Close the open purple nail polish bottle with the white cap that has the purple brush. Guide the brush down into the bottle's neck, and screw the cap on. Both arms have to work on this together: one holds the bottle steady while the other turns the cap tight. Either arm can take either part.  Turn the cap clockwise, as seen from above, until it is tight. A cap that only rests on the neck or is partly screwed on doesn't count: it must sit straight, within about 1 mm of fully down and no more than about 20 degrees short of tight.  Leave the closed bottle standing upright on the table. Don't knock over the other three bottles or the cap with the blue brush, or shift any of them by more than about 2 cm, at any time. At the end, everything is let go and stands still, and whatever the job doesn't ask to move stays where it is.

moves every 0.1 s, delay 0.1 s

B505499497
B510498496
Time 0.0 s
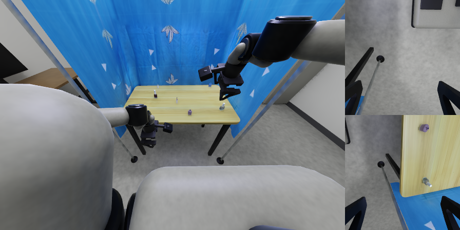C546 R549561347500595532498468595089e609511271 L470617321500600498500498400089e414530272

B514498495
B518497495
B519497495
B519497494
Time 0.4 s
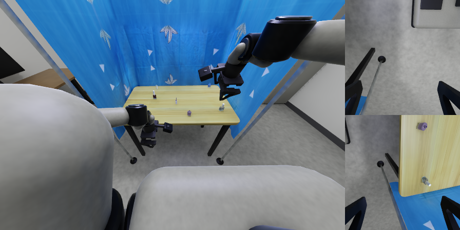C545 R551559345500595532499468595089e611510268 L472616320500600498500498400089e416529270

B519496494
B519496494
B519496494
B519497494
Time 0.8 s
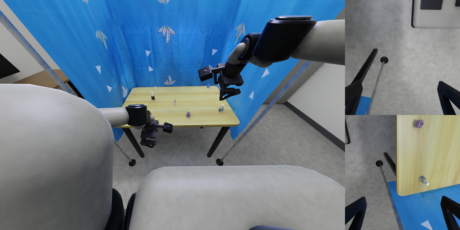C546 R555563344500595532498468595089e615514268 L476620318500600498501498400089e420533267

B519497494
B519497495
B519496495
B519496494
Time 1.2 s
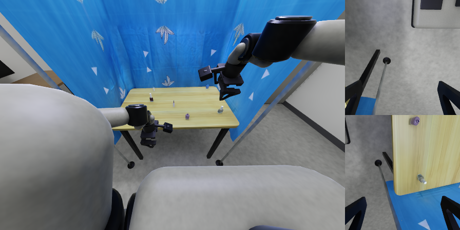C545 R551562346500595532498468595089e610512269 L472619321500600498500498400089e416531270

B519496494
B519497494
B519497494
B519497494
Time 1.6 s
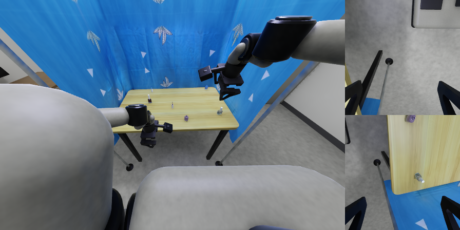C545 R551561344500595532497468595089e612511269 L472618318500600498501498400089e417530267

B520496494
B520496495
B520496495
B519496494
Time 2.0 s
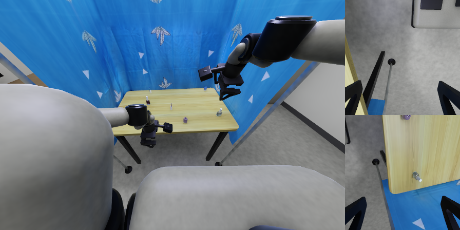C545 R550558344500595532498468595089e610508268 L471615319500600498500498400089e415527269

B519497494
B519497494
B519497494
B519497494
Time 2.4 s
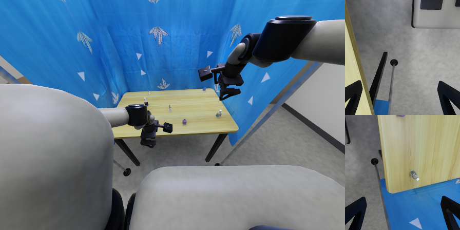C545 R553557348500595532498468595089e613507272 L474614322500600498501498400089e418526271

B519496494
B519496494
B519496495
B519497495
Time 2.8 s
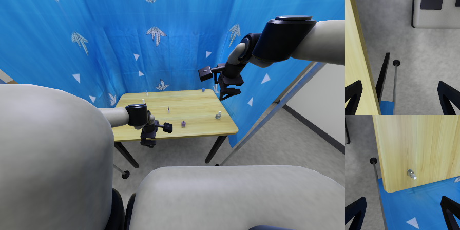C546 R547555344500595532498468595089e607506268 L468612318500600498500498400089e412525268

B519497494
B519497494
B519496494
B520496494
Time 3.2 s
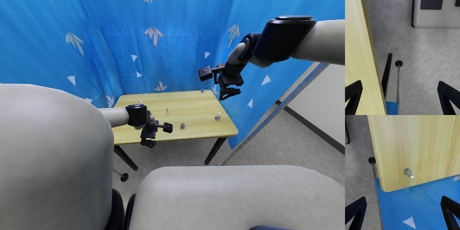C545 R551565348500595532497468595089e611515272 L472622321500600498501498400089e416534270

B520496494
B520497495
B519497495
B519497494
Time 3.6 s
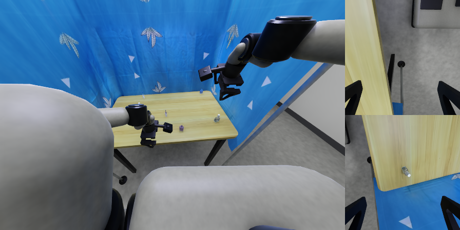C545 R554559347500595532498468595089e614510271 L475616321500600498500498400089e419529271

B519497494
B519496494
B519496494
B519496494
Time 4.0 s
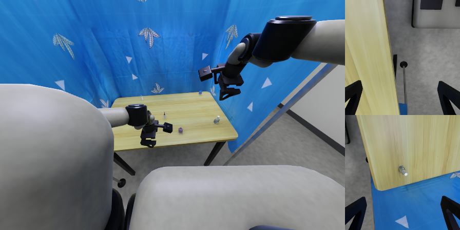C545 R552557345500595532498468595089e612508269 L473614320500600498500498400089e417527270

B519497494
B519497494
B519497495
B520497495
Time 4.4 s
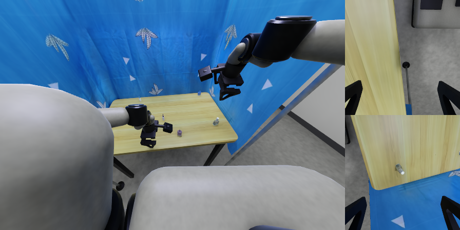C545 R551558347500595532497468595089e611509272 L472615321500600498501498400089e416528270

B520496494
B520496494
B519496494
B519497494
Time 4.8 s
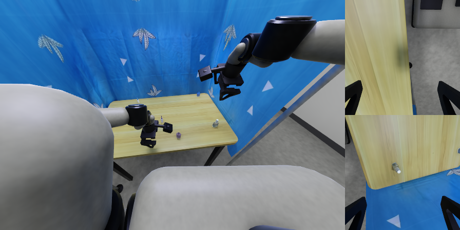C545 R550561345500595532498468595089e610511270 L471618320500600498501498400089e415530269

B519497494
B519497495
B519497495
B519497494
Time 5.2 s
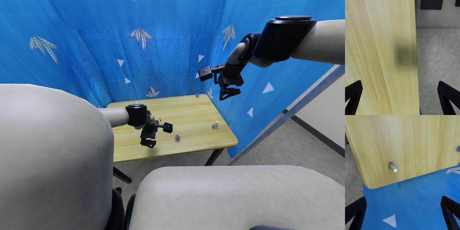C545 R551557343500595532498468595089e611507267 L472614318500600498500498400089e416526267

B519497494
B519496494
B520496494
B515497496
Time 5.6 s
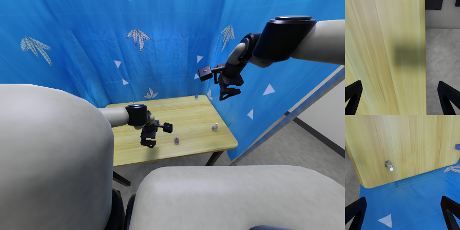C544 R551559347500595532497468595089e612509271 L472615320500600498501498400089e417528269

B510498498
B505499499
hold
hold
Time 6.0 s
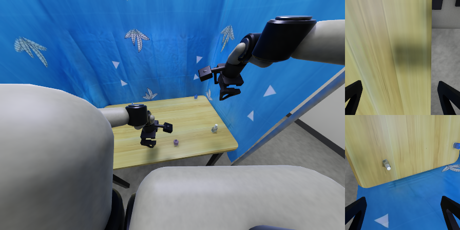C545 R549559343500595532497468595089e609510268 L470616317500600498501498400089e414529266

hold
R494505501
R488510502499499500500
R478517504497498500495
R473522506496499500495
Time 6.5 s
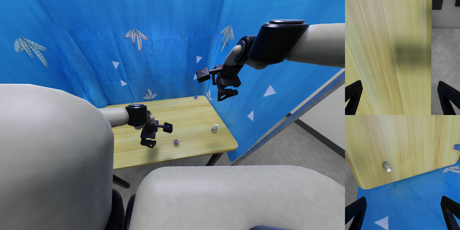C545 R545562344500595531496469595087e607511272 L470616317500600498501498400089e414529266

R473521506497499500500e482503526
R472520504497498500495e480503525
R472517508499498499495
R469519508498498500500
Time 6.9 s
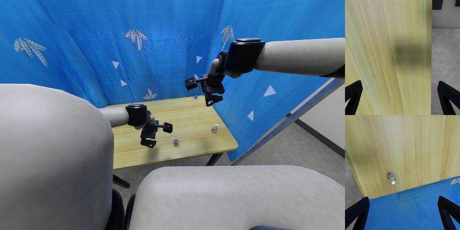C545 R535571346499597526495474596079e600514282 L470616317500600498501498400089e414529266

R469523506497498500495
R470523507497498500495
R470524506497498500500
R470524506497499500495
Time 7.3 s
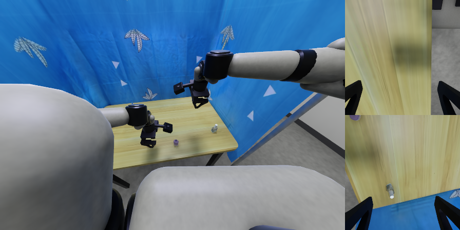C545 R523579348499598521492479597074e591520292 L470616317500600498501498400089e414529266

R469525505497498499495
R470524505497498499500
R469523505497498500495
R470523506497499500495
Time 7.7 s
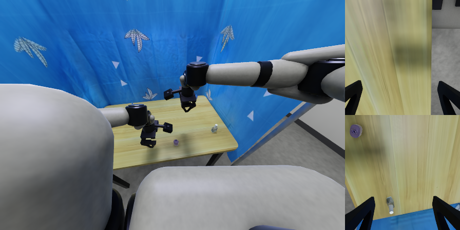C545 R512588351499599517490483598067e581526300 L470616317500600498501498400089e414529266

R470525505497498500500
R469525504497498500495
R468524505497497500495e468511511
R468524504497497500500e468511509
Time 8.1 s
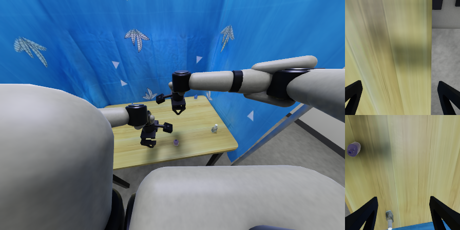C545 R502597353500599513490487599060e571531304 L470616317500600498501498400089e414529266

R468523504497497500495
R467523504497497500495
R468524503496497500500
R468524502496497500495
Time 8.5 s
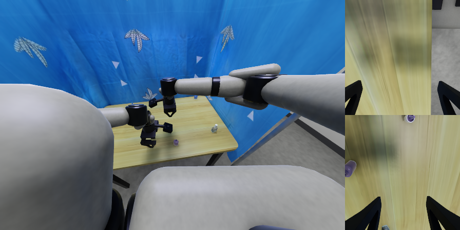C545 R489607357499600509487491599054e557536307 L470616317500600498501498400089e414529266

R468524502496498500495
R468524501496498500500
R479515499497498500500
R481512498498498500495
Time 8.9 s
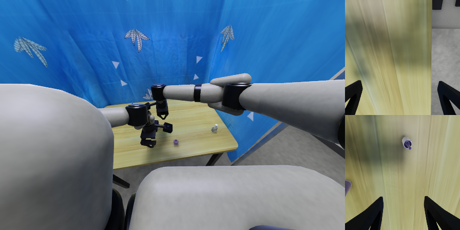C545 R479616358500600504485496599049e545541307 L470616317500600498501498400089e414529266

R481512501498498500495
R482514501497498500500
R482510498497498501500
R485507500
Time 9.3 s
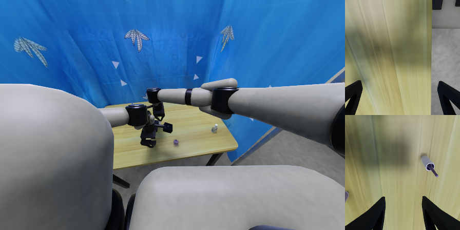C545 R474620359501600503483497599043e537544306 L470616317500600498501498400089e414529266

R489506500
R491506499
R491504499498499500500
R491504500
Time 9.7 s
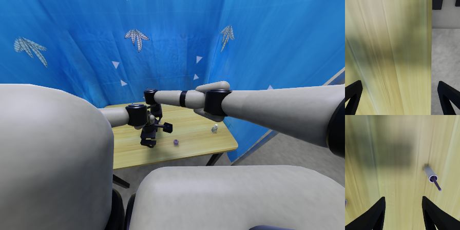C545 R470622360501600502483498599043e532545305 L470616317500600498501498400089e414529266

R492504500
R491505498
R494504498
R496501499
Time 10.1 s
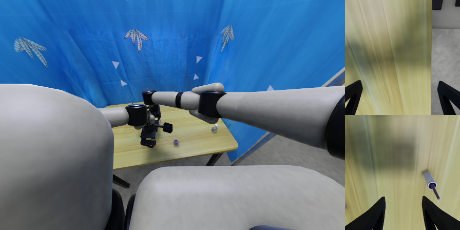C545 R468624360501600501483499598043e528545303 L470616317500600498501498400089e414529266

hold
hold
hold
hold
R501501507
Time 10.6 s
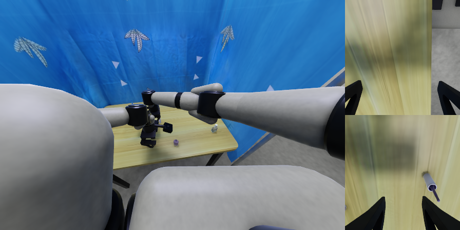C545 R468624360501600501482499598043e526544303 L470616317500600498501498400089e414529266

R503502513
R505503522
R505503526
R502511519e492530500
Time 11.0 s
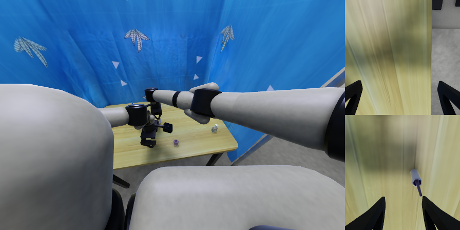C545 R471624371501600503484497599043e522546302 L470616317500600498501498400089e414529266

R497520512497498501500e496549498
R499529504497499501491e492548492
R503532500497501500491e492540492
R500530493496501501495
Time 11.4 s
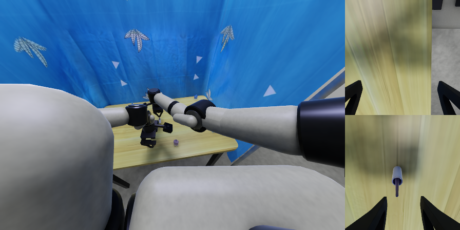C545 R472631375501600502483498598034e519556301 L469616317500600498501498400089e414529265

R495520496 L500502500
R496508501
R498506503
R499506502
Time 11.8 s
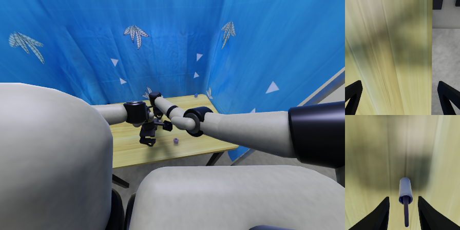C545 R474632376500600499483501598034e521559303 L472612320500600498500498400089e416526268

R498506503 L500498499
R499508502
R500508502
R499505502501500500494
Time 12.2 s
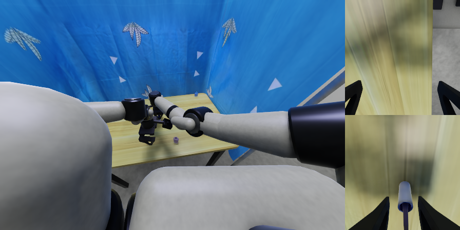C545 R472632375500600499482501598034e519559302 L470609319500600498501498400089e415525265

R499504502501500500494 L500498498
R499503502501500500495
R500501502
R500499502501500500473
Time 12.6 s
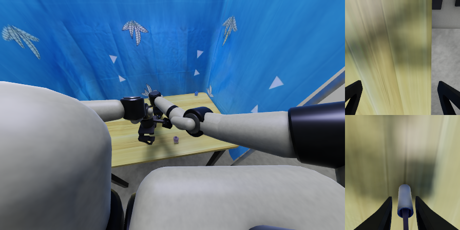C545 R472632374500600499483501599027e519559301 L470608318500600498500498400089e414524265

R500499502501500500473
R500499503501500500485
R500499502500501500486
R500500501500500500486
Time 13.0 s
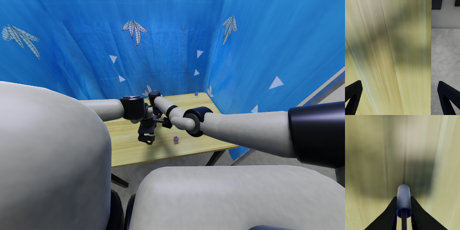C545 R472632375500600500483500598015e519560300 L470607318500600498500498400089e414523265

hold
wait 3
R501493499 L499501501500500497500
R501485498 L499500502500500495500
R506477493 L497499504501500492492
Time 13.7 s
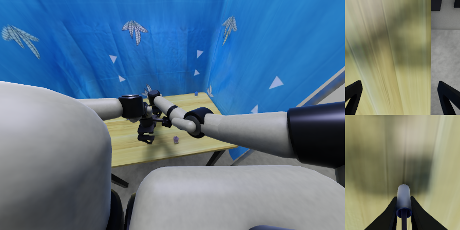C545 R468626375499600501479499598015e522561302 L469605320503600499501499400089e413522263

R513475489e532516504 L497501501500500489492e499485483
R512480485e534499511 L494500503500499489500e501483483
R518478489 L491498506501499490494
R518470491 L493495508502500489494
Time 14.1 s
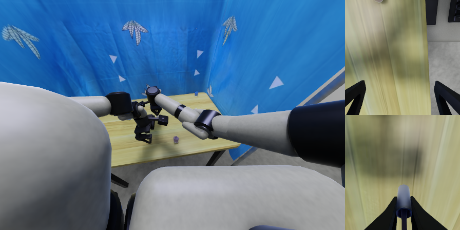C545 R472617368498600499481501598015e532563303 L470605319520598497499497400079e413517257

R516467489501502499490 L493498505501499488500
R512479495 L494501503500498493500
R512483493500502504490 L494501503500498491493
R513483485498502508490e536494504 L496498505500500485493
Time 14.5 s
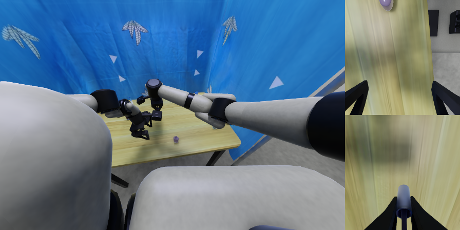C545 R474606363495600500482499598015e544555307 L469603321534594498498498400072e413515252

R515486486499502513490e543502502 L490498507500499482489
R513490492500503517490 L489499505499498482493
R512498491498504519490 L491498504499499482489
R513502490496505519490 L492498504500499482494
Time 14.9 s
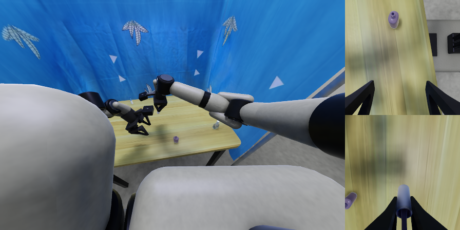C545 R478599358473596499483496598015e559559306 L467600324557582499499499400057e412514250

R510502487496504520490e536526486 L492498504500499482490
R509500487497504520490e534524483 L492499503499499482493
R512499490498504519490 L492499504499499482489
R510499490498503519490 L493499504499500482493
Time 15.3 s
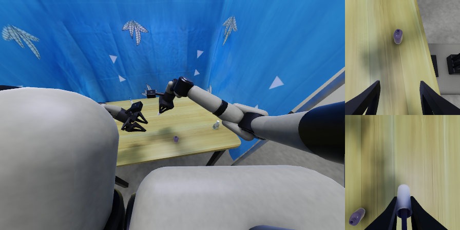C545 R480596353446584498488495599015e571572299 L463597326576565500500500400043e411517252

R508501486497502519490 L498498505499500482492
R507500485496502520490 L502498505500500483500
R507499487497502520490 L509498505500500484500
R507500486497502520490 L513499505500500485500
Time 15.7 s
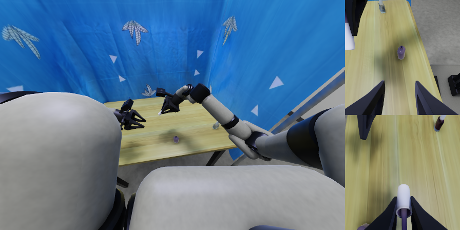C545 R483594348425566496491495599015e576586287 L463594328589545500500500400035e410523255

R507499486497502520490 L516498505500501486500
R507498486497503520490 L516498505500501487500
R506498486497503520490e500526464 L516498505500500487500
R506498486496502520490e498523464 L517498505500500487500
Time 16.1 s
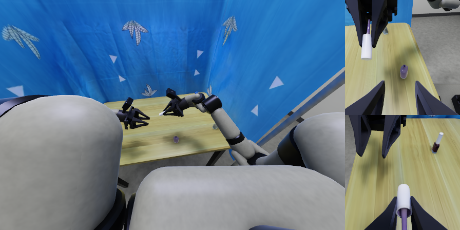C545 R485591342409541497495496600015e576598273 L470591331596528500500500400035e410529259

R507498488497502519490 L516498505499500487500
R506498489497502517490 L514498505500500488500
R503499491497502513490 L510500503500500492500
R503496495499502511490 L508501503500500494500
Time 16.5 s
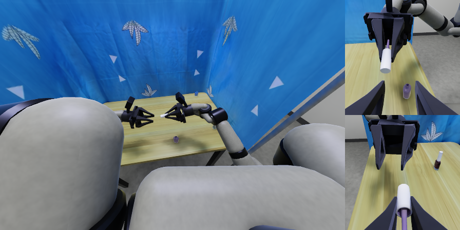C545 R488591337402521497497499600015e574605261 L475589332599513500500500400035e410534261

R502495496500502510490e498506487 L507500503500500494500
R503497496499501509490e501504489 L507501502500500494500
R503499497499501507490 L506502501500500495500
R504502498498501506490 L505502502500500496500
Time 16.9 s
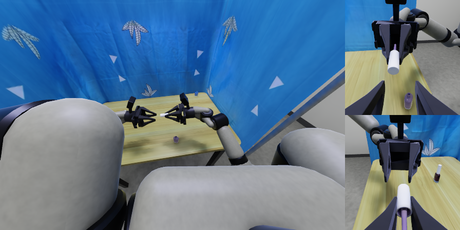C545 R488587336400508498498498600015e573607256 L477588333600506500500500400035e410537263

R501502498498501504490 L503502501
R502501498499501504490 L503502501500500497500
R502500498499501505490 L504502501500499496500
R502500499499501505490e503501495 L504502501500499496500
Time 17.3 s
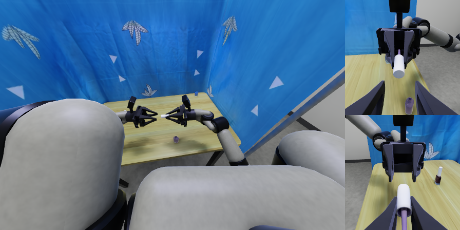C545 R489588334400503499499499600015e572608253 L479587334600502500500500400035e411539263

Re504500499 L502503500
R501502502 L501503500
R501504502 L501503500
R501504501 L501503500
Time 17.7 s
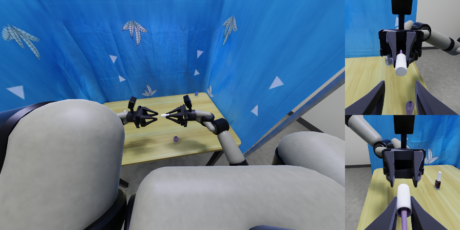C545 R489586334400499499499499600015e572608252 L479587334600500500500500400035e411540264

R501503501 L500503500
R500502501 L500503500
R500502501
hold
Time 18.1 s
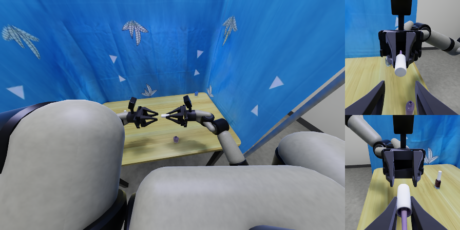C545 R489587334400499499499500600015e572608252 L479588334600500500500500400035e411540264

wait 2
L504500500
L509498500
L513497500
L515499498
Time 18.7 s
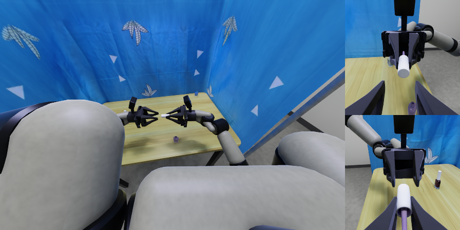C545 R489587334400499500500500600015e572608252 L481588335600499502502500400035e411540264

L513499498
L510499498
L509499498500502501495
L508501498500502501495
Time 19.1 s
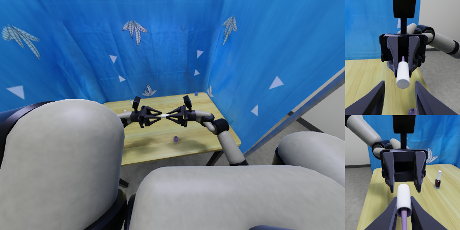C545 R489587334400499500500500600015e572608252 L484587335600499502502500400033e411541265

L508500499
L508500498
L507500498
L505501498
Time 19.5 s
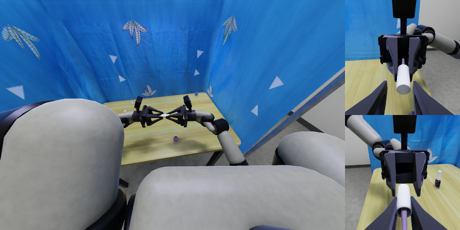C545 R489587334400499500500500600015e572608252 L486587335600499501501500400030e411541265

L504501498
L504501498
L504501498
L503500498500501501470
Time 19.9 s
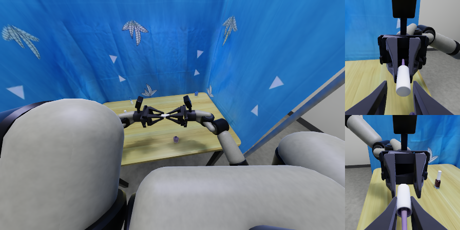C545 R489587334400499500500500600015e572608252 L487587335600499501501500400030e411541265

L502500498500501501470
L502500499500500500484
L501500499500500500487
L501500499500500500487
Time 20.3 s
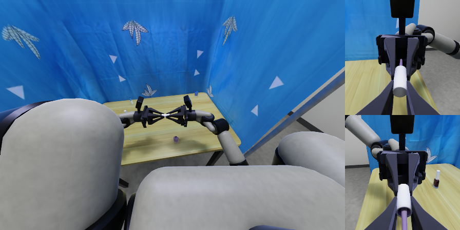C545 R490587335400499501501500600015e572608252 L487587335600500501501500400014e411541265

L501500499500500500487
hold
hold
hold
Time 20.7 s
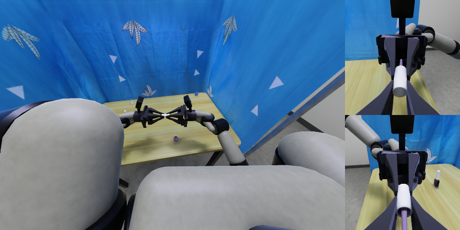C545 R490587335400499500500500600015e572608252 L487587335600500501501500400014e411541265

hold
R500500500500500500520
R500500500500500500520
R500501500500500500517
L498503501
L498503501
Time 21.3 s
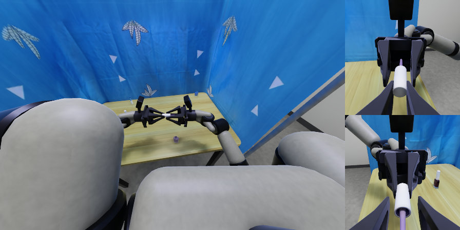C545 R490587335400499500500500600033e572608252 L488587334600499501501500400014e411541265

L499502500
hold
R504501500 L498502500499500502490
R509501500 L497502500498499504490
R519501501500500499510 L494502500497497509490
R525501500500500500510 L491502501496495512490
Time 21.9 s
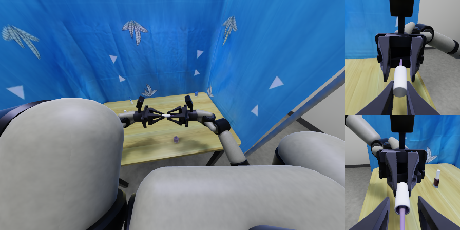C545 R493587335400500500500499600037e574608251 L487588334600505502502497400014e411538264

R527503499500501500511 L494501501495494514490
R525506497499501499507e518496491 L498503500495494516490
R521512495500502498506e518496488 L503504498495494517490
R517518495500504497500 L504505499495493518490
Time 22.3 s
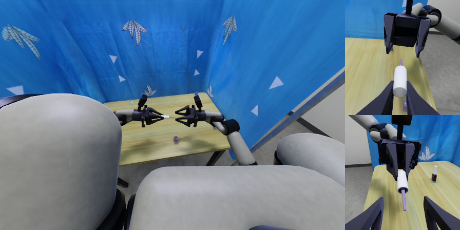C545 R502588334400501501501500600048e578607248 L487589334597524508510491401014e411530261

R513523495499505497500 L506505498494493518490
R512525495499506497500 L506505498494494517490
R512525495500507496500 L506505499495494517490
R511525495500507496500e510497480 L506506498495493517490
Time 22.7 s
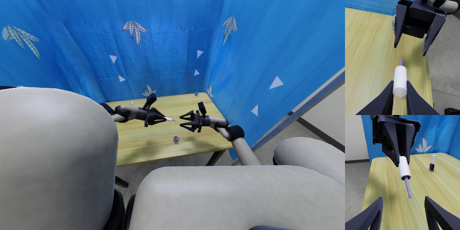C545 R508597332400505507507500600050e581607241 L490593333585550513524485404014e412523258

R510524495500506496500e511496483 L507505498494494517490
R510524495499506496500 L509504498494494517490
R506523495499506497500 L510503498495494517490
R503521495500505498500 L512504496494494516490
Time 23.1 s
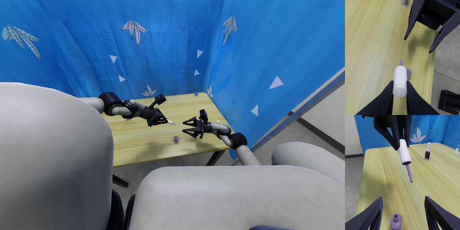C545 R511606329402510514514501599050e583606234 L491596332568572516537485408014e414520261

R501518495500505498500 L512505497494494516490
R500519495500505497500e507496490 L512504496494495516490
R500520494500504497500e508496491 L513503496494495516490
R499519493499503497500 L512504497494494516490
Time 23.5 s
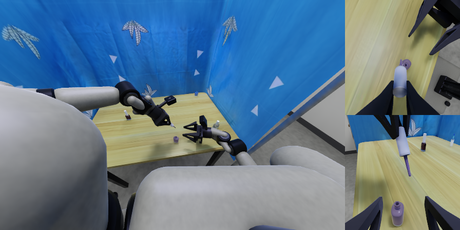C545 R511612327403513520520499598050e583605229 L495599330547587513549487414014e418522271

R500520495499504498500 L511505498494494516490
R500518496499504499500 L510504498494495515490
R500512498 L508502499496498509490
R500509500e506498501 L508503498496497509490e522490519
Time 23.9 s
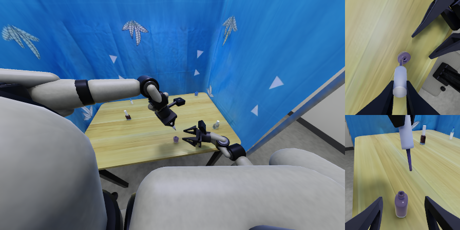C545 R511618326404515523523500597050e584604227 L498600330530595510556491418014e424524282

R500509501e508497503 L504505497495495512490e528483519
R501510501 L508500500497497511490
R500505502 L509497501498498508490
R500505502 L504501499497497508490
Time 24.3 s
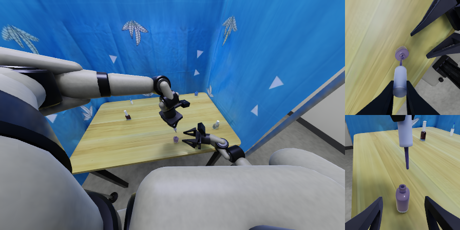C545 R511621327404516522523500597050e585603229 L499602329514599504563494423014e435518290

R500505501 L504501500498497508490
R500505502 L507497504500498507490
R500504501e505498503 L506499502499499506490
R500506502e507498504 L506500500498498506490
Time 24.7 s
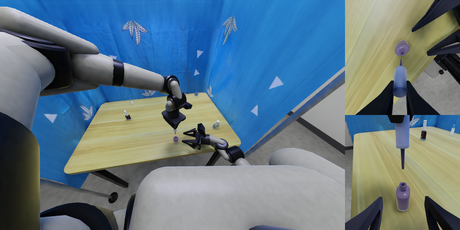C545 R510622327404515523523500597050e586603229 L500603329503600500566498425014e446509292

R501504502 L504500500499498503490e520488501
R501502502 L503498501
R500500501 L502498501
hold
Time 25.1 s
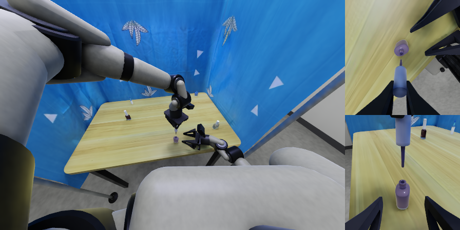C545 R511623327404516522523500597050e587603230 L501603329500600500566500425014e451506293

hold
hold
hold
hold
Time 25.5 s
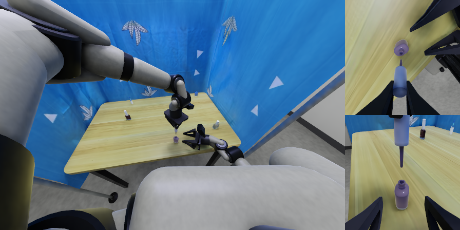C545 R511623327404515523523500597050e587603230 L501603329500600500567500426014e451506293

hold
R496505500500503499500
R492509501500506499500 L500501500
R487514500500509500493 L499502500e511490497
R484516500500510501493 L499502500e515487495
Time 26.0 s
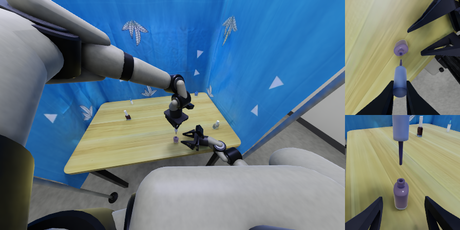C545 R508626327406516530530499595047e585603229 L500603328501600499568499427014e452505293

R489512500500507501495 L502499501
R491509503499503500500e497503503 L504499501
R489506505e499503508 L499503499e515489496
R491504504501501499500 L499502500e519485494
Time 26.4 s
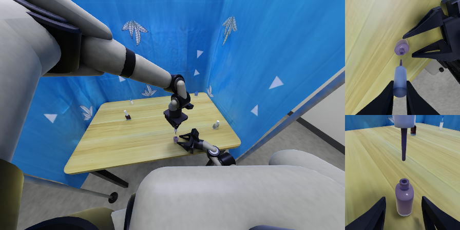C545 R502629327407515535535501594043e581605227 L501603328501600499567499426014e455502291

R495505505
R493504505 L501500502
R493503504 L499502501e515491495
R496501504500500499494 L499503500e517489494
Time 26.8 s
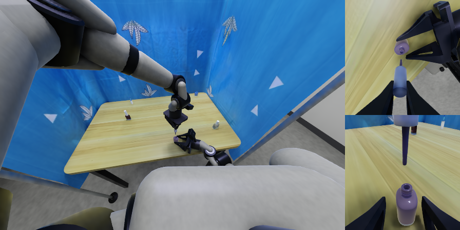C545 R500630328408515536536500593043e580605229 L501603329501600499568499426014e458499290

R498502503500500499494 L498501500
R500503502
R500503501 L499502500
R500503501499500500464e504500503 L499502500e510495497
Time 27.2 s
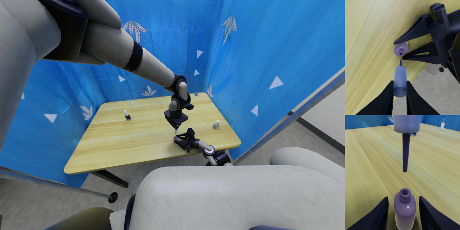C545 R499630329408515536536499593036e580606230 L501603329500600500567499426014e461497289

R500503501499500500464e504500503 L499502500e509496497
R501503501500500500477
R501502500500501500478
R500502500500500500478
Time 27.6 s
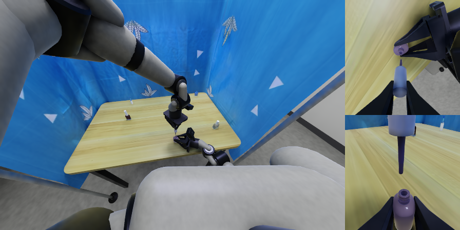C545 R499630330408515536537499593023e580606230 L500604328500600499567500426014e463496289

L500503500
L500505500
R500502499 L499506499
R500502499 L498507499
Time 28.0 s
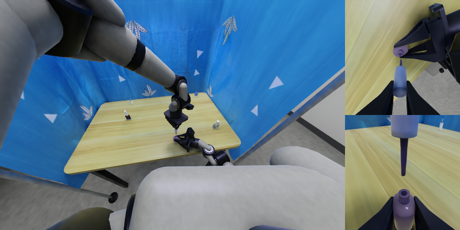C545 R499630330408515537537499593023e580606231 L501604329501600500567500426014e463496289

R500502499 L498507500
R500502499 L498507499
R500502499 L498505499e505501501
L498504499e505500500
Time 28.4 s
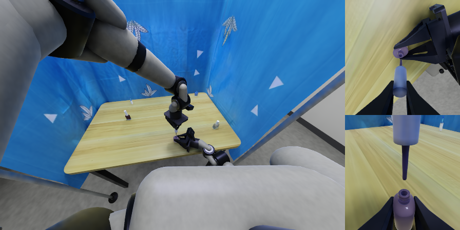C545 R499630330408515537537499593023e580606231 L501606329501600500567500426014e463496289

L499503499
hold
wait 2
L499501501
L499502502
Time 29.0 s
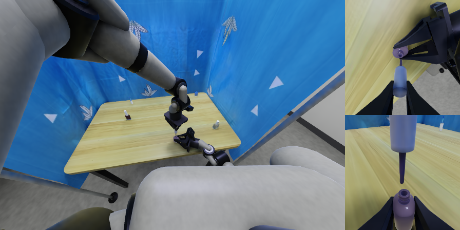C545 R499630330408515536537499593023e580606231 L501606329500600499567499426014e464496290

L499503502
L500505500
L500506500
L499506500
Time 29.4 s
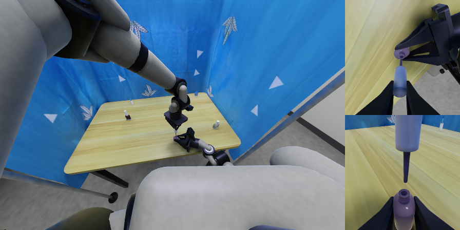C545 R499630330408515536537499593023e580606231 L501606330500600500567500426014e465497290

L499505500
L499504499
L499503499
L499503500
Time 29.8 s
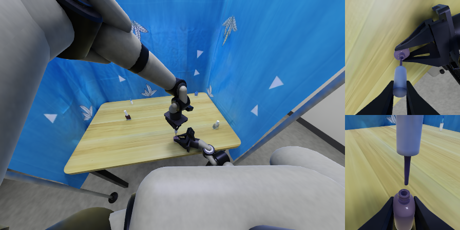C545 R499630330408515536537499593023e580606231 L501607330501600500567499426014e465497290

L499503500
L499503499
L499502499
L499502500
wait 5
L500502500
L500504500
L500506499
L500505500
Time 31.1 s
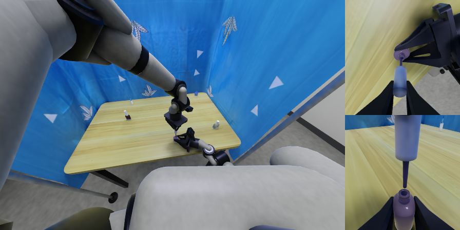C545 R499630330408515536537499593023e580606231 L501608329500600500567500426014e465498291

L500504500
L500505501
L500505501
L500505501
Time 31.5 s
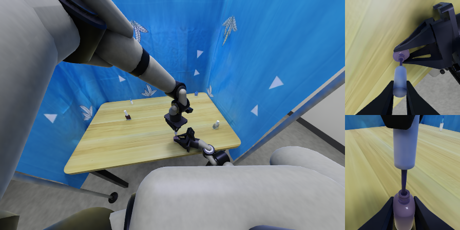C545 R499630330408515536537499593023e580606231 L501610329500600499567499426014e465499291

L500505501
L500503501
hold
hold
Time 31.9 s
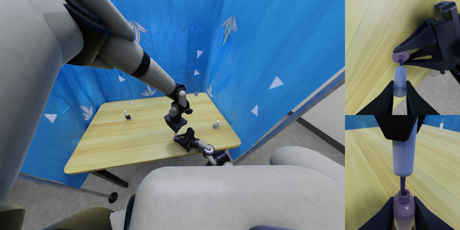C545 R499630330408515536537499593023e580606231 L501611329500600499567499426014e465500292

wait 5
L500506500
L500511500
L500515499
L499515498
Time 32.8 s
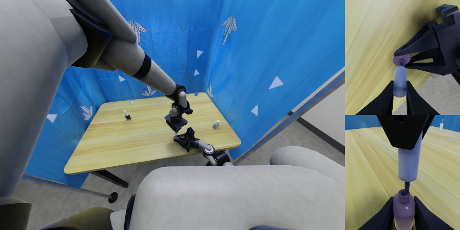C545 R499630330408515536537499593023e580606231 L501614329500600500567500426014e465501293

L499512499
L500509499
L499508500
L499507500
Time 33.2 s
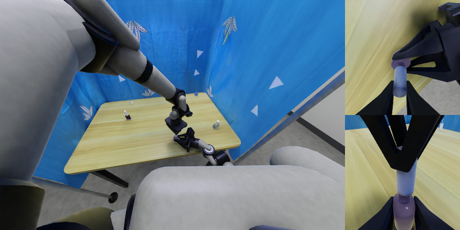C545 R499630330408515536537499593023e580606231 L501617329501600500567500426014e465503295

L499508499
L499508500
L500507500
L500505500
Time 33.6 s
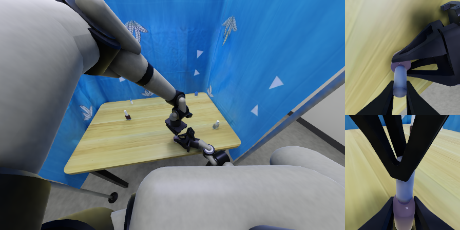C545 R499630330408515536537499593023e580606231 L501619329500600500567499426014e466504296

L499503500
L500503500
L499503500
L499503500
L499503500
L499503500
L499503500
L499503500
L499503500
L499503500
L499503500
L499503500
L499504500500510500490
L499504500500519500490
L499504500500530500490
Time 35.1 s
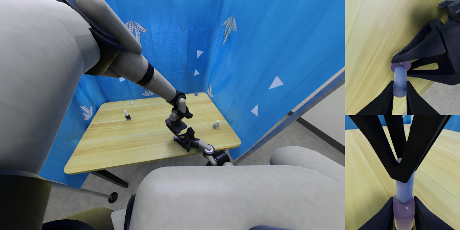C545 R499630330408515537537499593023e580606231 L501619329500600500557500418014e466504295

L499505500500536500490
L499505500500538500490e494499497
L499505500500539500490e490500498
L499505500500538499490
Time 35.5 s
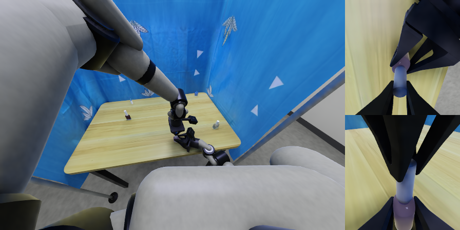C545 R500630330408515537537499593023e580606231 L501619330499600499507499400014e467501293

L498504500500538499490
L498504500500538500490
L498503501501538501490e489502498
L499503501501538501490e484505500
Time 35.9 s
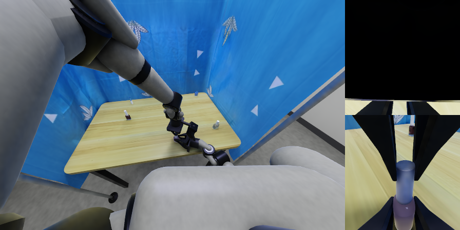C545 R500630330408515537537499593023e580606231 L501620330499600500452500412014e465499292

L497503500499537500490
L499503500499537499490
L499503501500537500490
L500503501501538500490e490510504
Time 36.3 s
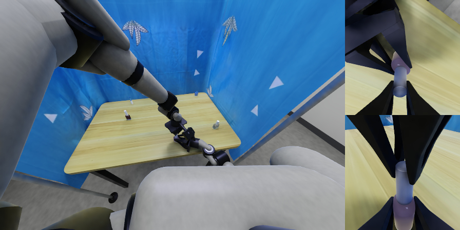C545 R500630330408515537537499593023e580606231 L501620330501600499414500449014e462501292

L500504500500538500490e487513506
L498505499499536500490
L499504500500536500490
L500504500500537500490e500510507
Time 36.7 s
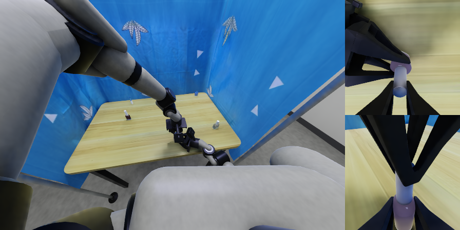C545 R500630330408515537537499593023e580606231 L502620330501600500400501503014e461503293

L500504500500538500490e498512507
L499505499500538500490
L500503500500537500490
L500503499500531501490
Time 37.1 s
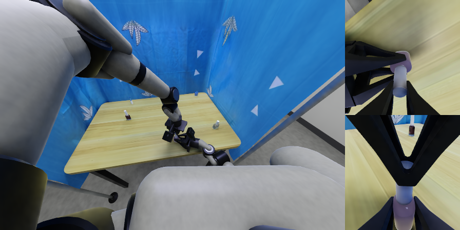C545 R500630330408515537537499593023e580606231 L502620330502600499416502554014e462506296

L500503499500526501490e500508504
L500503500500514501490e497507503
L498504500500504501490
L499503500
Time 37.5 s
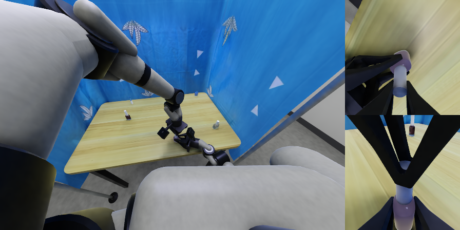C545 R500630330408515537537499593023e580606231 L502620330500600499430501572014e463507297

L499504499
L499503499
L499503499
L499503499
L499503499
L499503499
L499503499
L499503499
L500503499
L500503499
L500503500501500500514
L500503500501500500513
L500503501501500500511
R502501503
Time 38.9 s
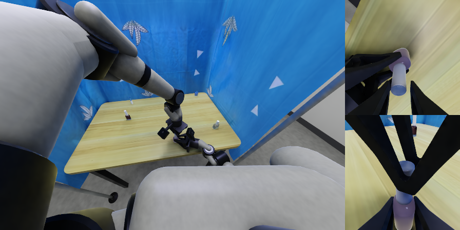C545 R499630329408515536536499593023e580606231 L502621330500600499430501572025e463507297

R502501503
R502501503
R501501502
R501501502 L499500500500488500500
R501501502 L500500500500476500500
R501501502 L499500500500463499500
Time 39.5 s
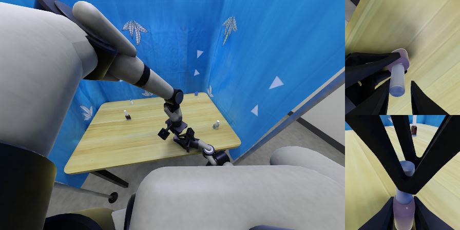C545 R499630329408515536536499593023e580606231 L501621330499600500423500564025e462507296

L499500501500456499500
L497500499499453500500
L496501499499453500500
L497501498499453500500e477503493
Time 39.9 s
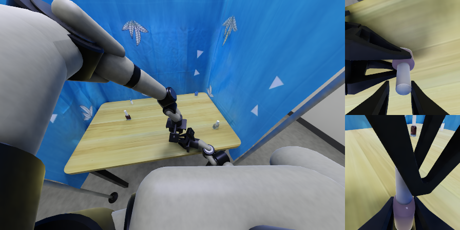C545 R499630329408515536536499593023e580606231 L502621331501600500400501499025e456507294

L497500498499453500500e478505494
L500500498499460499500
L500500498499469499500
L502500498499484499492
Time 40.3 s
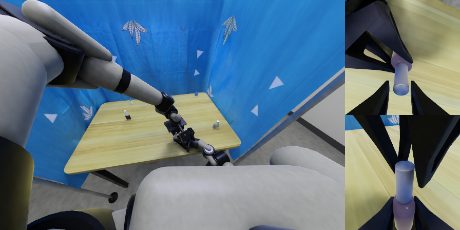C545 R499630329408515536536499593023e580606231 L500621331499600501417500445025e450507292

L502500498499495499492
L502501499500499499487
L503501499500499499489
L503501498499500499490
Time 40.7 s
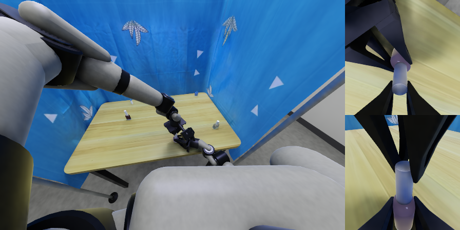C545 R499630330408515536536499593023e580606231 L500621331499600501419500441015e449507292

L503500499499500499495
L503500499500500499495
L503501499500509499495
L503501499500518499490
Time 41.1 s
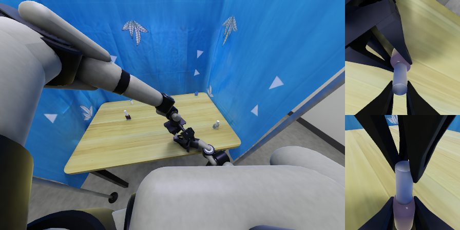C545 R499630330408515536536499593023e580606231 L500621331500600500418500443015e450507292

L502501499500530500490
L503501500500537500490
L503502499500539500490
L503502499500539500490
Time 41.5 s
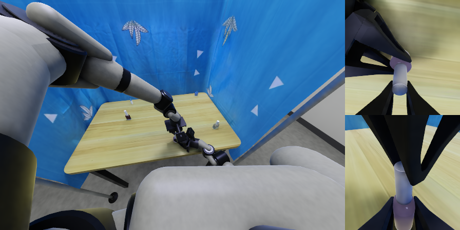C545 R499630330408515536536499593023e580606231 L501621331501600500401501486015e451508293

L502502499500539501490e507507507
L501502499500538501490e506508507
L500503499500537501490
L500502498500538501490
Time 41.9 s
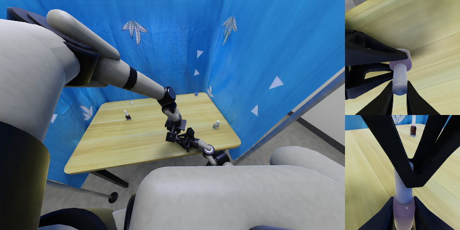C545 R499630330408515536536499593023e580606231 L502621331501600500408501539015e454510296

L498502499500532501490
L498503498499526501490
L498503499500514502490
L498503499500505502490
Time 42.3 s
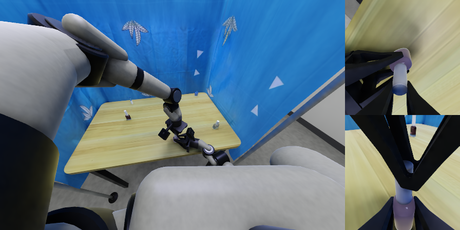C545 R499630330408515536536499593023e580606231 L502621330502600499427502568015e457511297

L498502500
L498502500
L498502500
L498502500
L498502500
L499501501
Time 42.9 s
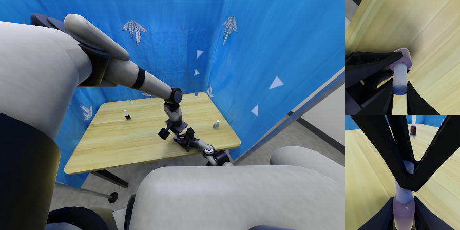C545 R499630330408515536536499593023e580606231 L502621330501600499427501569015e457511297

L499501501
hold
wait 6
R500500500500500500514 L499501501501500500515
R500500500500500500514 L499501501501500500515
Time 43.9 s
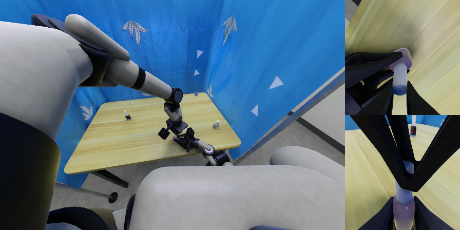C545 R499630330408515536536499593023e580606231 L502621330501600499428501569015e458511298

R500500500500500500513 L499501500500500500512
hold
hold
hold
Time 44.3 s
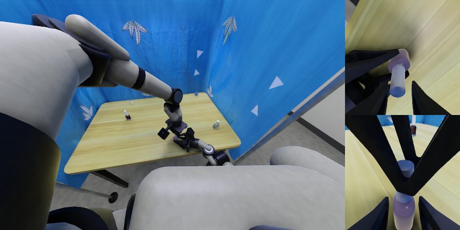C545 R499630330408515536536499593036e581606231 L502621330500600500428500570027e457511297

hold
R504499498 L501496500500499500505
R509498496 L501491500500500500505
R516496493500501500511 L501483500500500500512
R520494490500500500511 L499476501500500500509
R525486487500499500508 L501466502501499499507
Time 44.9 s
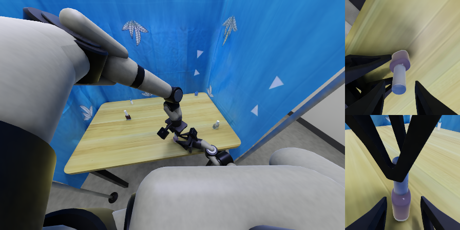C545 R505628328409515538538499592045e585603228 L501617330499600499428500570039e457507295

R528480485e530482488 L502459502
R522481486e530481491 L502463502
R517488488 L502471502
R509495493 L502485500
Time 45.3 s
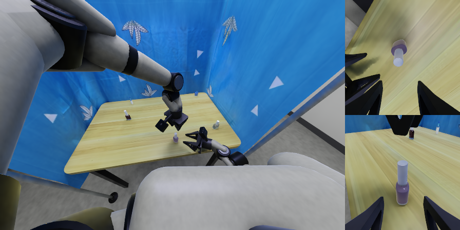C545 R515621324408515536537499593047e592598224 L501603330500600500428500569041e457501291

R502499497 L502494500
R500501498 L502498499
L502498499
L502498499
L502498500
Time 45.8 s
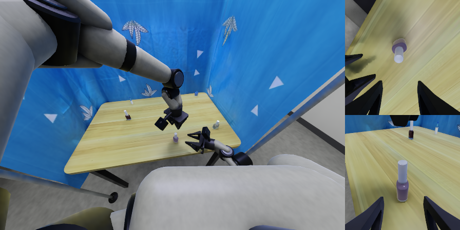C545 R516620323408516536537499593047e594597223 L501602330500600500428500569041e457499290

L502499500
hold
hold
hold
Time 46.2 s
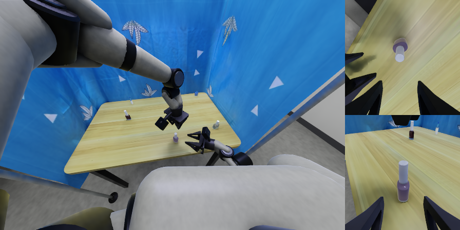C545 R515620323408515536536499593047e594597223 L501602330500600500428500569041e457499290

hold
hold
hold
hold
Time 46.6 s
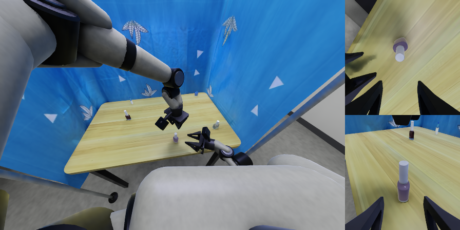C545 R515620323408515536536499593047e594597223 L501602330500600500428500569041e457499290

hold
hold
hold
hold
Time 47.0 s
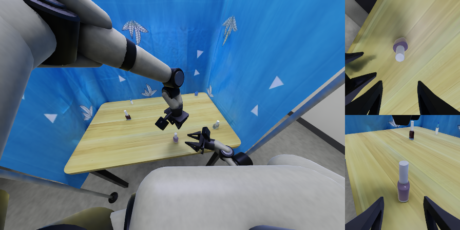C545 R515620323408515536536499593047e594597223 L501602330500600500428500569041e457499290

hold
hold
hold
hold
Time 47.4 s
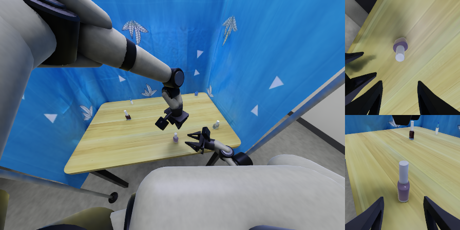C545 R515620323408515536536499593047e594597223 L501602330500600500428500569041e457499290

done
